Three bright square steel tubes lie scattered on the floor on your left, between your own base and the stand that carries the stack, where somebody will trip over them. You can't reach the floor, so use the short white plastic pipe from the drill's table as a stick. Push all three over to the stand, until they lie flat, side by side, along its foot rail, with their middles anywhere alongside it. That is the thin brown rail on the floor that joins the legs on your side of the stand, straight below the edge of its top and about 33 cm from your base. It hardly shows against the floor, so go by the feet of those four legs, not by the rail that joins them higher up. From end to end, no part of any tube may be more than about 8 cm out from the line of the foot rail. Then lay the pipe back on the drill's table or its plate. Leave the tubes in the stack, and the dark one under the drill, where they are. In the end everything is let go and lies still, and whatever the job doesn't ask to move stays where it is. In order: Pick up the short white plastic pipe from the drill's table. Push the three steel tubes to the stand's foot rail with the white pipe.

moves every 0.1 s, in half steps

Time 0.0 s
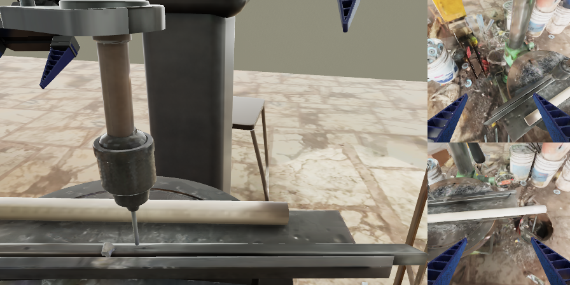C525 R419543381493557418401502511104e432479500 L539514323458558430414499551103e588488431

L503510506508492511500
L504520514518484524500
L506526515522482527495
L506524515522484525495
L506524515522484525495
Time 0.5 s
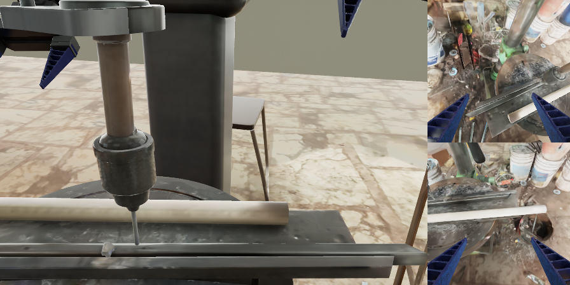C525 R419543381493557418401502511104e432479500 L539519326454560434411474537098e586489433

L504526514522482525500
L504526514524484525500
L502526514524486525500
L504526512524484523494
L502526512526484522494
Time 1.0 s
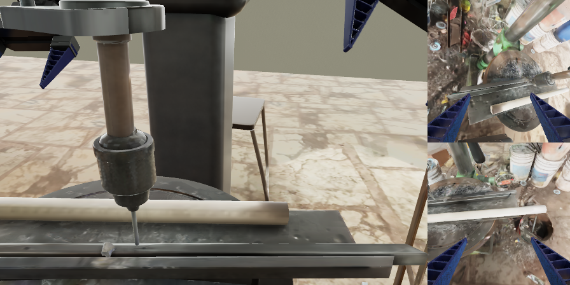C525 R419543381493557418401502511104e432479500 L540526330450563441416448515093e584491433

L500524512526484522495
L500524510526484522500
L498526510525484520500
L498526512527484520500
L496526513528486522495
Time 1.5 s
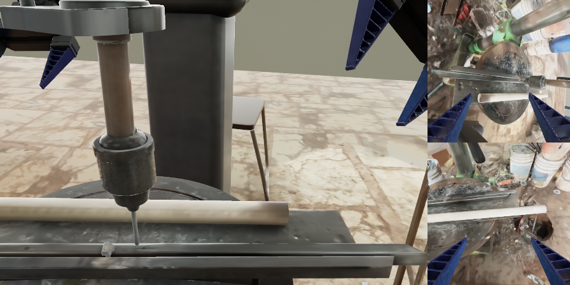C525 R419543381493557418401502511104e432479500 L540532333445566449428431488088e583492431

L498528510527486520495
L496528511529486518494
L494528511529486518500
L493528509529486518500
L496528511531484516500
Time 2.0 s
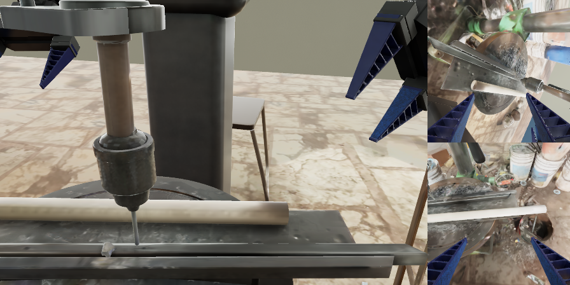C525 R419543381493557418401502511104e432479500 L539540336440569459445427459082e583494427

L493526509531484516495
L491528509531486516495
L493528509530486514495
L493528509530486514500
L491528509532486513500
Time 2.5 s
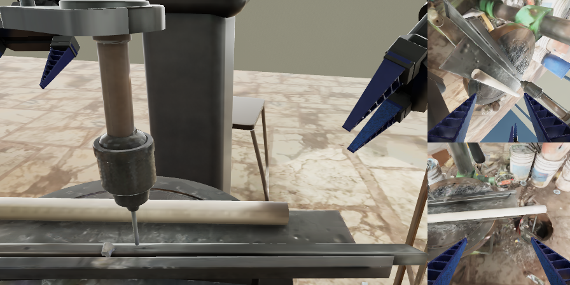C525 R419543381493557418401502511104e432479500 L537547338435570471462437432075e582495422

L491530509532486511500
L489528508532486511495
L489528510534486511495
L489530508534486509495
L489530508534486509500
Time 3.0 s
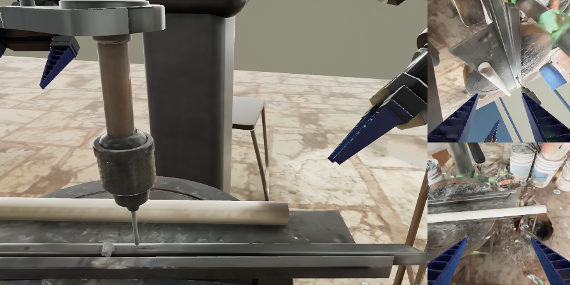C525 R419543381493557418401502511104e432479500 L534555341431571484479459411069e581497415

L489530508533488507500
L489530508533486507500
L489528506531488505495
L489524506527490504495
L490518503521492503500
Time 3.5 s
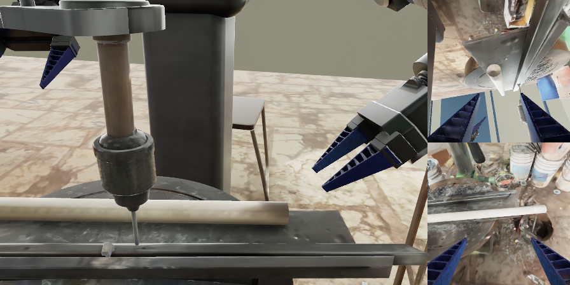C525 R419543381493557418401502511104e432479500 L532562343429570495491484402064e579498408

L496510503510496500500
L496508501508498501500
L494510503512496500500
L494510503512496500500
L496508503510496500500
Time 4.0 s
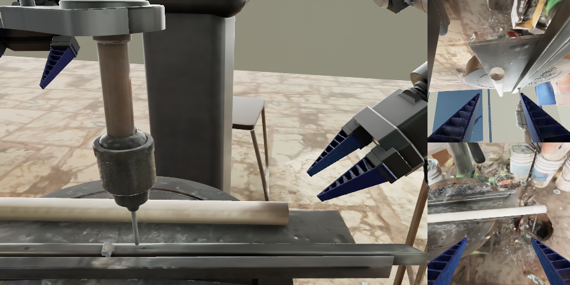C525 R419543381493557418401502511104e432479500 L531565343429570499495494400064e578498405

L496508501510496500500
L496510503510498500500
L496508503508498501500
L498504500
hold
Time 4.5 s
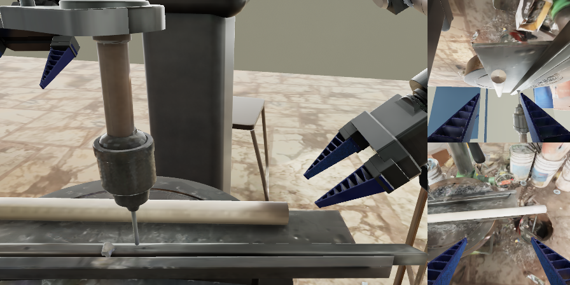C525 R419543381493557418401502511104e432479500 L530566343428570502497500400064e577499403

hold
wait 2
L482514503500500500493
L464526503500500500493
L456530505500500502490
L464526501500500502493
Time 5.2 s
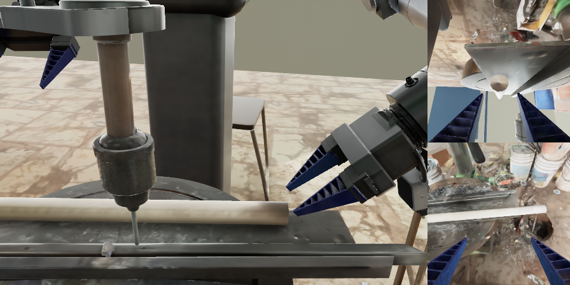C525 R419543381493557418401502511104e432479500 L524571344428570502497501400052e573501403

L472520502
L476516502500500500493
L480514501500500500493
L482512501
L486510500
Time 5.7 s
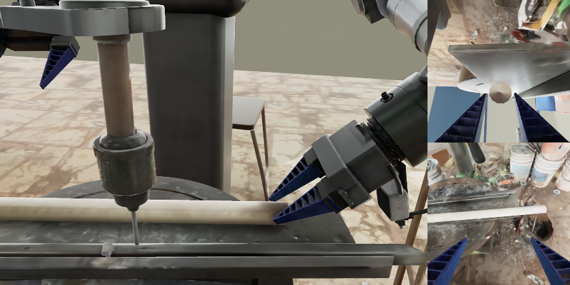C525 R419543381493557418401502511104e432479500 L518575344428570503497501400044e570502402

L488508500
L494504499
L494504499
L492506499
L490506500
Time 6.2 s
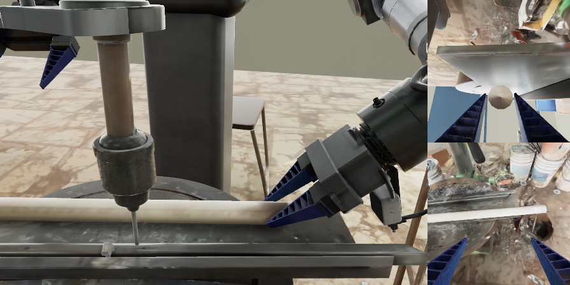C525 R419543381493557418401502511104e432479500 L517577344428570503497501400044e569503402

L490506500
L492504501
L496502501498502500460
L500500500498500500460
L500500500500500500471
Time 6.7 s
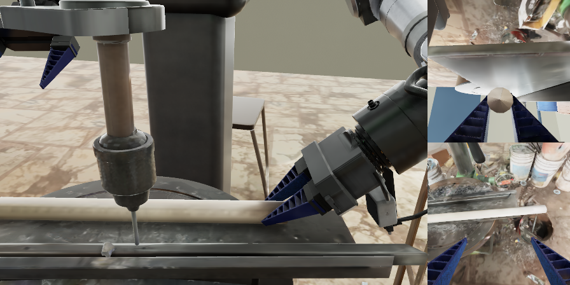C525 R419543381493557418401502511104e432479500 L515577345428569503497500400029e568503402

L500500498500500500471
L500500498500500500471
hold
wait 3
L508498515
L519496530500498500490
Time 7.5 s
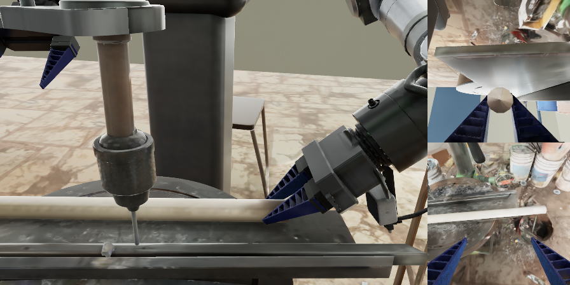C525 R419543381493557418401502511104e432479500 L516577346428570502497500400029e569503404

L527498546500496500490
L532498554500496500490
L533502556500496500490
L528504550
L515502532
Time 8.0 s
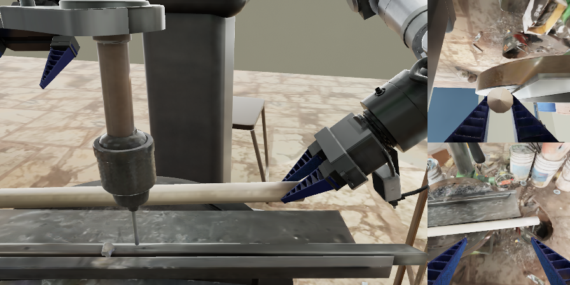C525 R419543381493557418401502511104e432479500 L524578359429570500500500400030e573502417

L512504526500498502490
L514506526
L514508526500496500490
L511506521
L509506517
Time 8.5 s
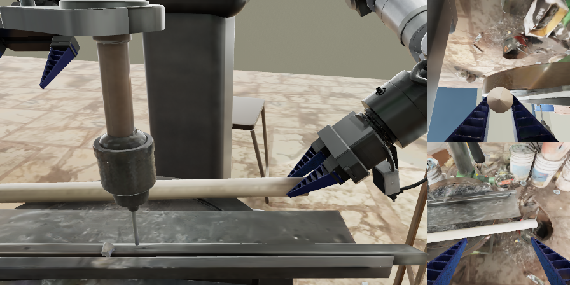C525 R419543381493557418401502511104e432479500 L528580365428570498502500400029e573501422

L508504513
L506504513
L506504511
L504504512
L503504510
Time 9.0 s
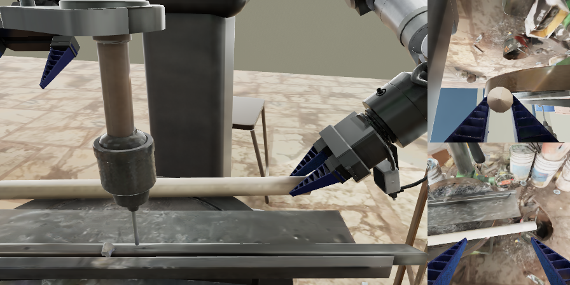C525 R419543381493557418401502511104e432479500 L529581367428570498502500400030e574501424

L503502510502498502490
L505502509
L503502506500500500514
L501500504500500500514
L499500504500500500512
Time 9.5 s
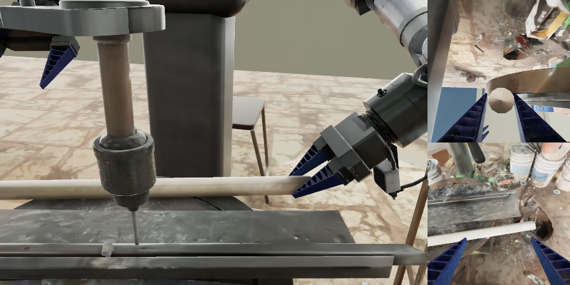C525 R419543381493557418401502511104e432479500 L530581368428570498503500400042e573501424

hold
hold
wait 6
L492508499500500512500
L481516497500500524500
L479522495502498528500
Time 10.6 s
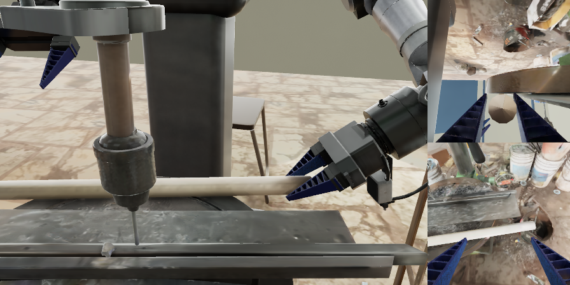C525 R419543381493557418401502511104e432479500 L527583368420561498502499400043e572502419

L479522495502498528500
L485516496501498520500
L491510497502498512500
L498506498501500506495
L501502496502500502495
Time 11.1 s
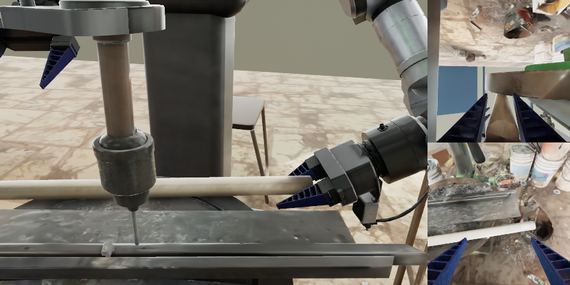C525 R419543381493557418401502511104e432479500 L524586368413549498503500400040e568504406

L504500497500498500493
L502498498500500500493
L502500498500500500493
L500500498500500500493
L502500500500500500493
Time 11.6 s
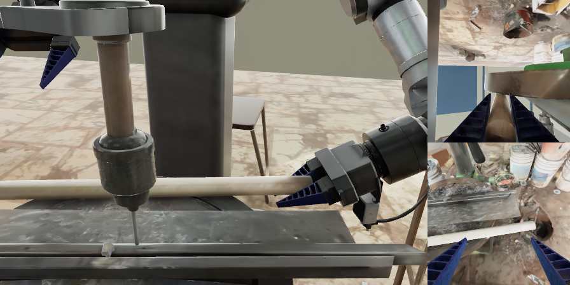C525 R419543381493557418401502511104e432479500 L524586368413549498503500400030e568504405

L502500500500500500493
L502500500500500500495
L500500500500500500495
L500480500501500504506
L500458500500500510500
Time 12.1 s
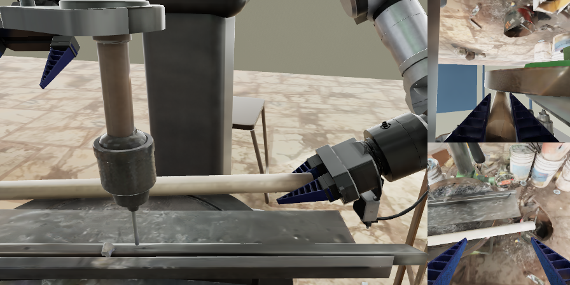C525 R419543381493557418401502511104e432479500 L524583368412547498503501400030e569504407

L498428498499500518500
L498410498499500522500
L500402500498500525500
L500402500498500525500
L500444500498500514500
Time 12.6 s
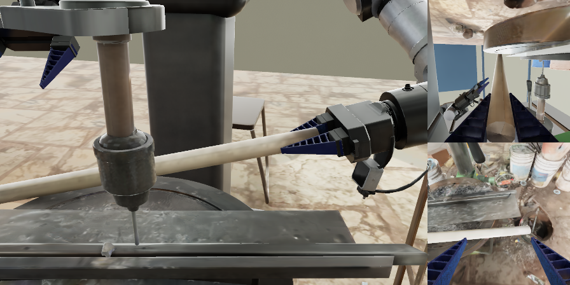C525 R419543381493557418401502511104e432479500 L523561367404529498503501400030e572503414

L500484500e511494504
Le510494500
hold
hold
hold
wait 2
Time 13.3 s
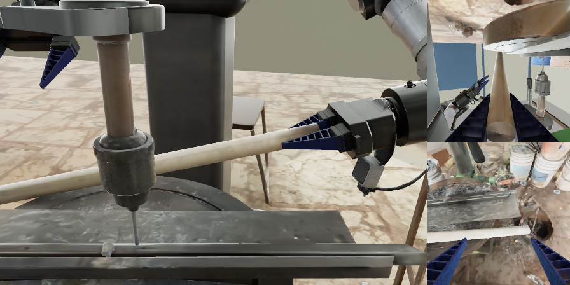C525 R419543381493557418401502511104e432479500 L523560367404528498503501400030e573502414

L519492521487508506490
L539482543476516514490
L527486528489510510490
L519500530488514500490
L526506549475524496490e529480490
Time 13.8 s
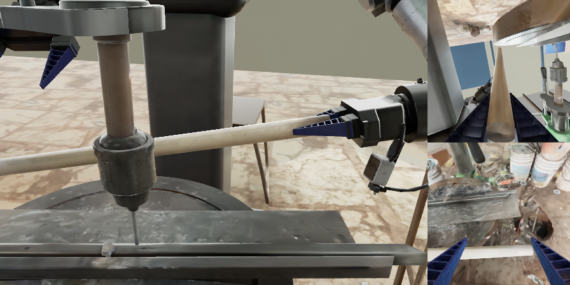C525 R419543381493557418401502511104e432479500 L530558376403524506490482402030e576500412

L529510556475528494490e536476495
L527518559476528491490
L525520547472522492490
L528520536468516491490
L527526528467512485490
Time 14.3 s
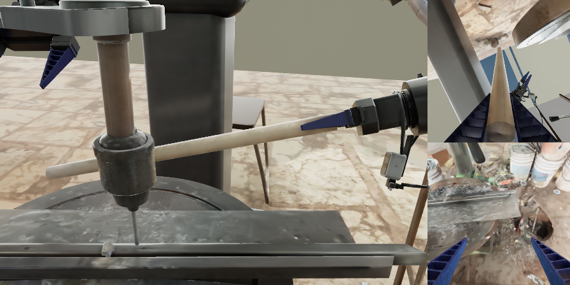C525 R419543381493557418401502511104e432479500 L537564388408536517468459415030e583495415

L525530520469508480490e531472542
L524532515470508478490e530470540
L523534519472512478490
L520534511472512476490
L523536507474510474490
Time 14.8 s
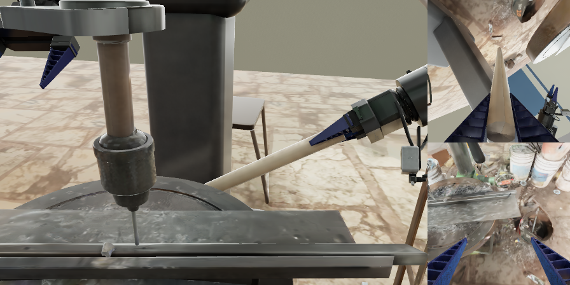C525 R419543381493557418401502511104e432479500 L544574391421560511450447432030e588490426

L523534507474512474490
L522534509476512473490
L521532507478514475490
L522532509478516475490
L522532509480518475490
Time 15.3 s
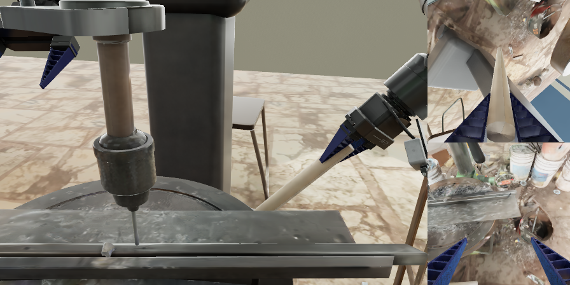C525 R419543381493557418401502511104e432479500 L552584393440580505428450452030e589485435

L522528511482518474490
L523524507482518472490
L523522505482518472490
L521520503482520474490
L521520503482520474490
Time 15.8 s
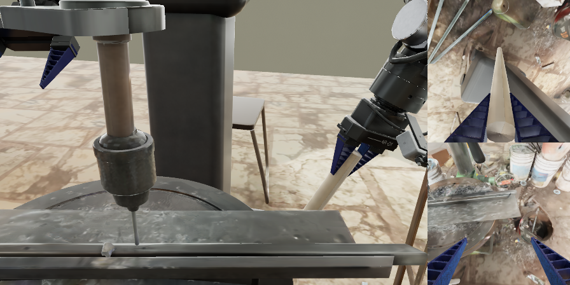C525 R419543381493557418401502511104e432479500 L560591394465593499410465475030e588482442

L519520505484520474490
L519522507484522474490
L519526507484524476490
L520528511487526478490
L517540522489530483490
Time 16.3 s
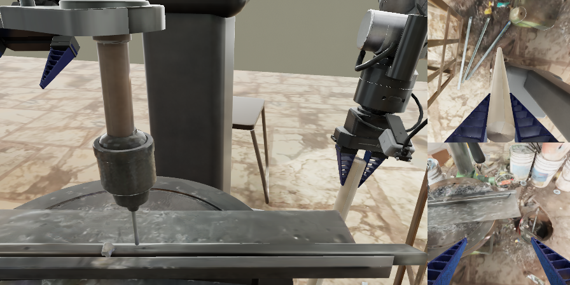C525 R419543381493557418401502511104e432479500 L566598396486599490401486501030e585482446

L514546528494530489490
L512534525499518492490
L507526517501512496490
L505526517504512497490
L505524519504510497490
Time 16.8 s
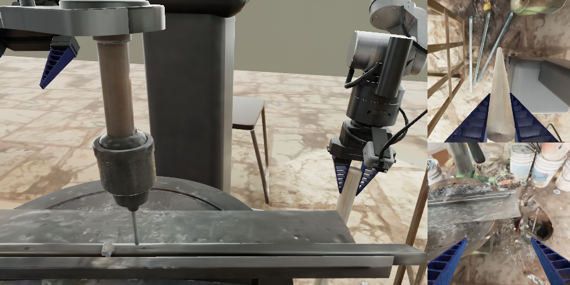C525 R419543381493557418401502511104e432479500 L569607402490599492402491517030e583485446

L506518515502510498490
L506516511502508498490
L505514507502506498490
L503510506
L501508506500504500490
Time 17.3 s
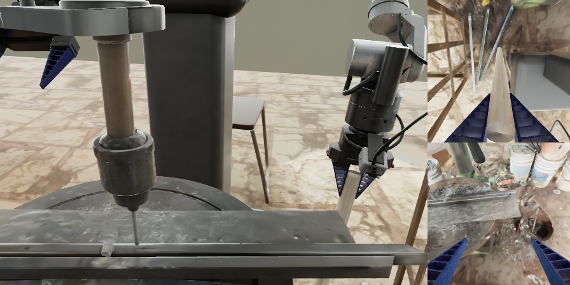C525 R419543381493557418401502511104e432479500 L570610405491599494403493523030e583486444

L501508506502504498490
L503508506502504498490
L501508506
L501506504500502500490
hold
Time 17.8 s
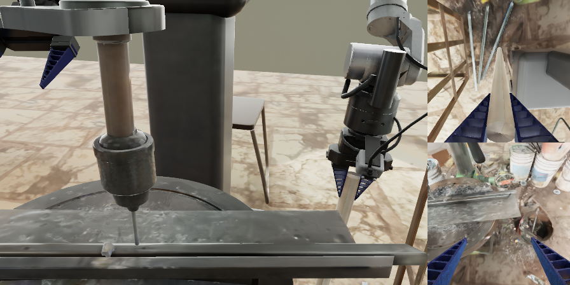C525 R419543381493557418401502511104e432479500 L570612406492600495403493525030e582487444

hold
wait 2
L500522502
L499544506
L507536505502500498490
L516520500501500494490
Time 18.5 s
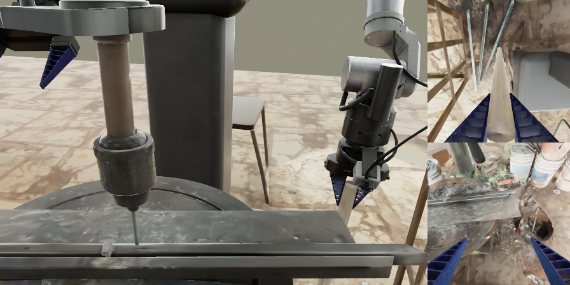C525 R419543381493557418401502511104e432479500 L571618407493600495404495526030e580490441

L521508495497500492490
L521502493497500490490
L527500492497500490490
L525500492497498490490
L524500496499498490490
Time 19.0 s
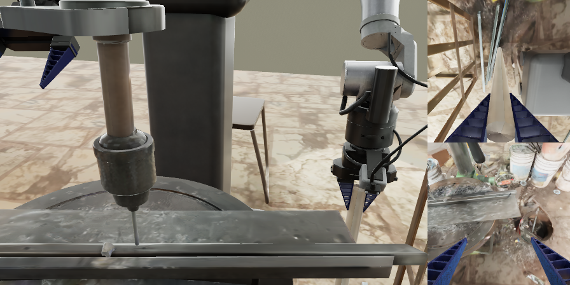C525 R419543381493557418401502511104e432479500 L576619405501600492403503526030e578492442

L526500496499500490490
L525502494499500490490
L528504496499500490490
L527504494497500490490
L523502494497500490490
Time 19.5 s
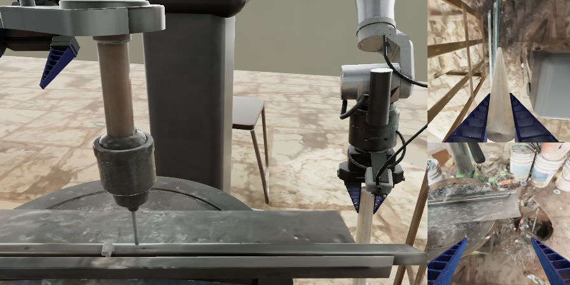C525 R419543381493557418401502511104e432479500 L581620404509599490404511526030e576493443

L519502495499500492490
L516502498
L518502497499498494490
L518502497499500494490
L520502497499500494490
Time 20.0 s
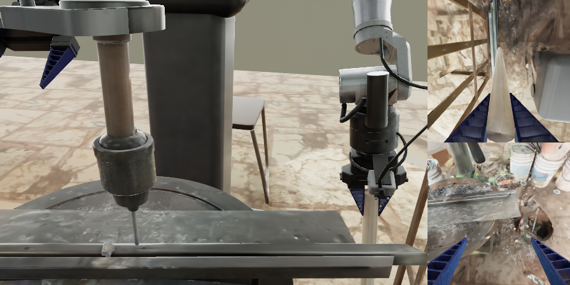C525 R419543381493557418401502511104e432479500 L584621403513599490404515525030e574494443

L518502497499500494490
L516500498
L514498498
L512498498
L512498498
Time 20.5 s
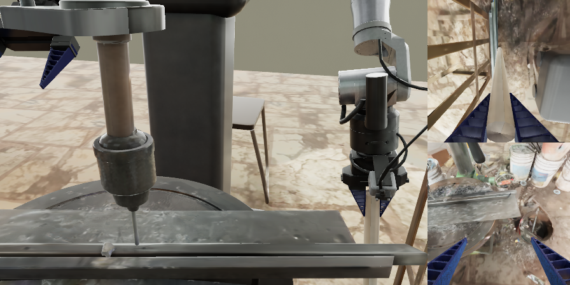C525 R419543381493557418401502511104e432479500 L585621403514598489405516525030e573495442

L512498498
L510498497
L508498497
L506498499
L504498499
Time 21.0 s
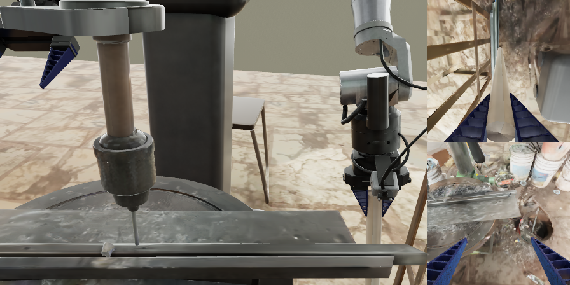C525 R419543381493557418401502511104e432479500 L586621403515598489405517525030e574494442

hold
hold
hold
L472470490502500514490
L440438481506498527490
L422440477503492536490
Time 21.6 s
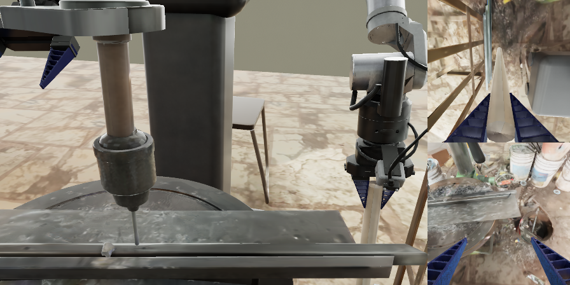C525 R419543381493557418401502511104e432479500 L580612400503600492403505523030e580489442

L422452481502486538490
L440458491503482534490
L444462492503480532490
L448464494507478531490
L450462493511478531490
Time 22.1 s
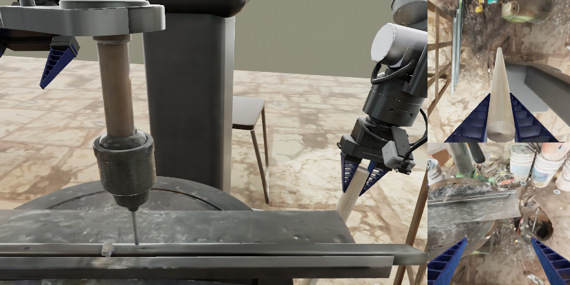C525 R419543381493557418401502511104e432479500 L567601397475597494403475505030e588483440

L457462494514478528490
L457464494516476526490
L461468494518474524490
L463468495519474521490
L465468495519474521490
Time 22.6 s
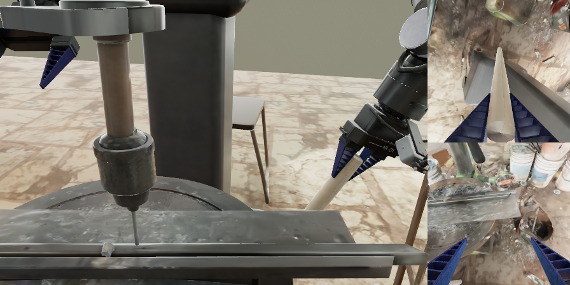C525 R419543381493557418401502511104e432479500 L559592395457590501412458478030e591481437

L465468495519474521490
L465470495521474521490
L465468495522474523490
L463466494522476525490
L462464492522480525490
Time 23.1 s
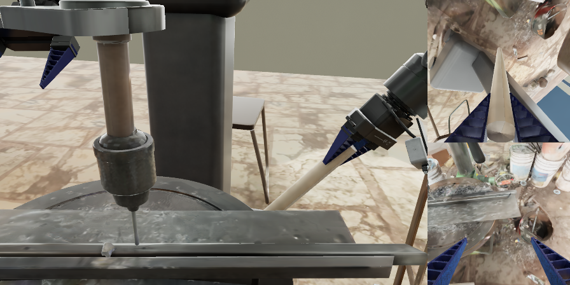C525 R419543381493557418401502511104e432479500 L552584393440580506429450451030e592483433

L462462490520482527490
L462462492521482529490
L465462495525484531490
L463460494525486531490
L462462492525488529490
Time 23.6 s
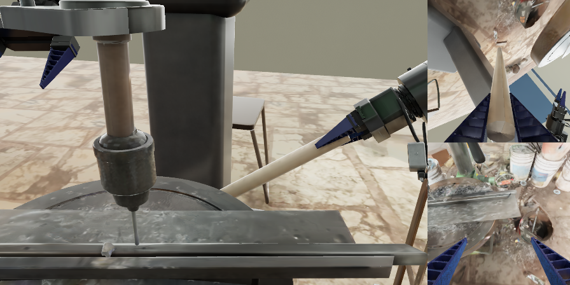C525 R419543381493557418401502511104e432479500 L546574391422561511449448432030e591486425

L463462494527490530490
L465460493527490530490
L464462489529490528490
L464464487532490524490
L463466483532490522490
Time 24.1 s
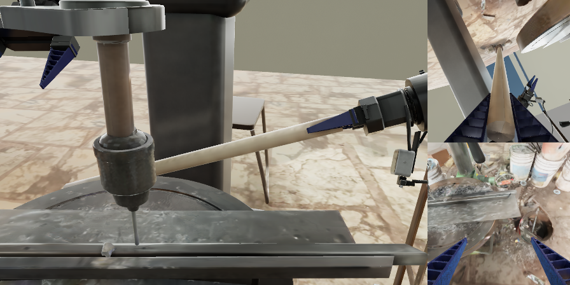C525 R419543381493557418401502511104e432479500 L539565389410539517466460415030e587492415

L462470475531488520490
L461474468533484515490
L461476459528478514490
L463478457526474512490
L462482451526474510490e495504497
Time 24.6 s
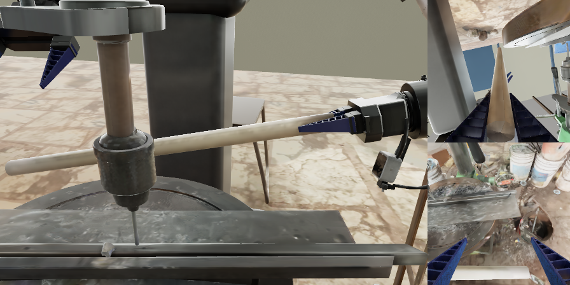C525 R419543381493557418401502511104e432479500 L532559378404526508487483402030e583495410

L462486449524474511490e496502501
L457502456524478500490
L446512453525480490490
L460532476512490488490
L483560493502496486490
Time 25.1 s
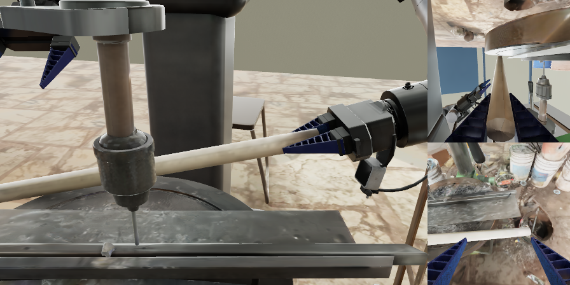C525 R419543381493557418401502511104e432479500 L524565369406533498502500400030e583495412

L494554501502498488490
L494546499500498490490
L492546499500498490490
L490540501503498491490
L492530499501498494490
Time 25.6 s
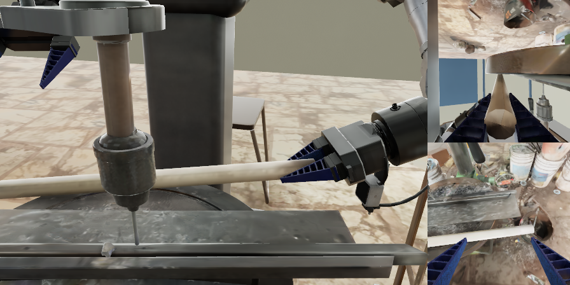C525 R419543381493557418401502511104e432479500 L525576369410543498503500400030e580497409

L492524499501500494490
L490520501
L490516501500498498490
L490514501
L490512501502498498490
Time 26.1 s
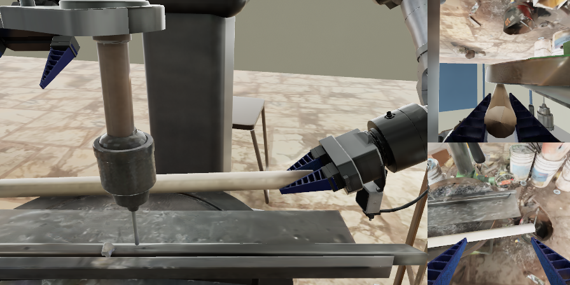C525 R419543381493557418401502511104e432479500 L525581368412547497503500400030e579498408

L490510501
L490508501
L492510501500500500490
L490508501
L490506501
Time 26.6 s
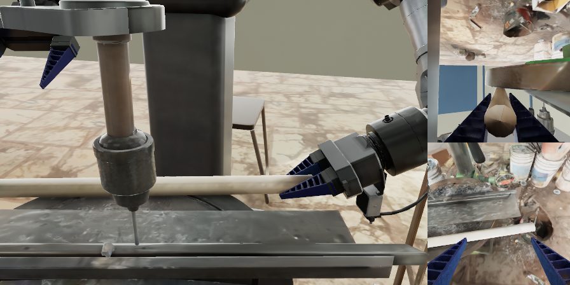C525 R419543381493557418401502511104e432479500 L525583368413549498503500400030e578499407

L490504503
L490504503
L490502503
L490502503
L490502503
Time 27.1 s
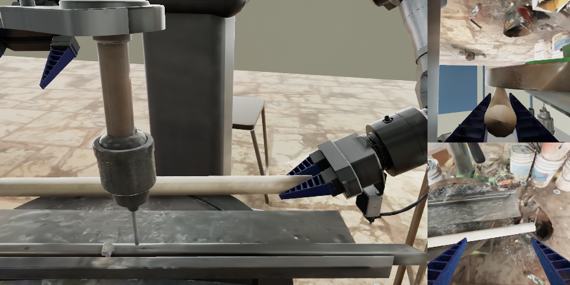C525 R419543381493557418401502511104e432479500 L525583368413548497503500400030e578499407

L490502503
L492502503
L492502503
L492502503502500500521
L492502503502500500521
L492498501500500502513
L494498501
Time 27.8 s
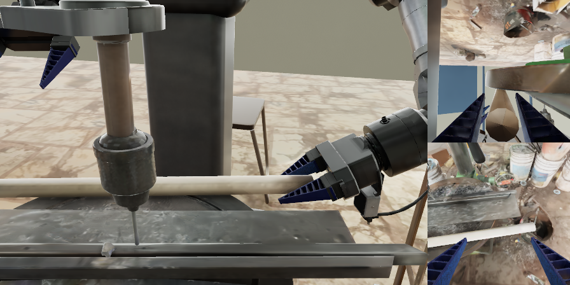C525 R419543381493557418401502511104e432479500 L524584369413549498503500400049e578499407

L496498501
hold
hold
L512488500500500500533
L524476500500500500533
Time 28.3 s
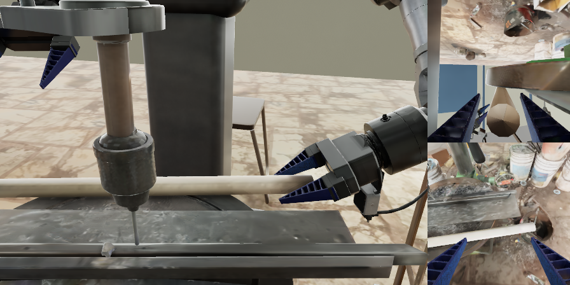C525 R419543381493557418401502511104e432479500 L525582369412548498503501400071e579498408

L549460501500500500518
L561450501
L575446501
L581442502
L551466500
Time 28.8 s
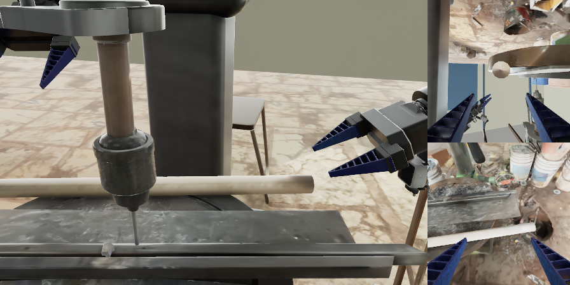C525 R419543381493557418401502511104e432479500 L542569369412548498503501400081e589490411

L514492500
hold
hold
hold
hold
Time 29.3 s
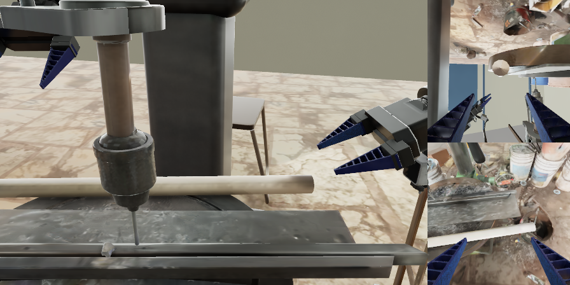C525 R419543381493557418401502511104e432479500 L542568369412548498503501400081e589489411

hold
hold
hold
hold
hold
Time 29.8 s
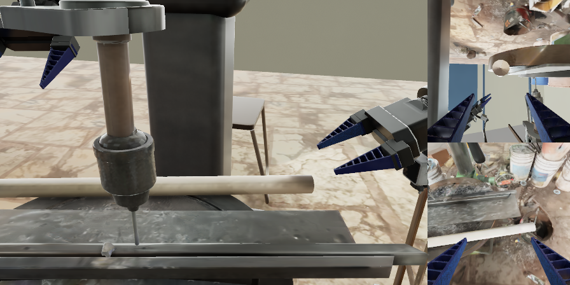C525 R419543381493557418401502511104e432479500 L542568369412548498503501400081e589489411

hold
hold
hold
hold
hold
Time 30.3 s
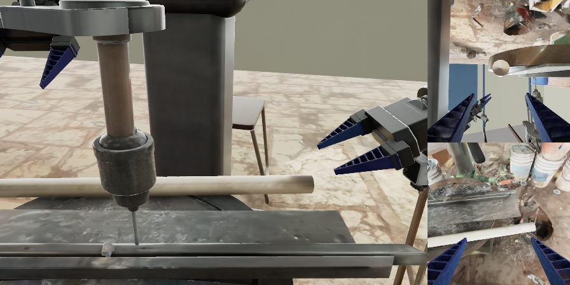C525 R419543381493557418401502511104e432479500 L542568369412548498503501400081e589489411

done
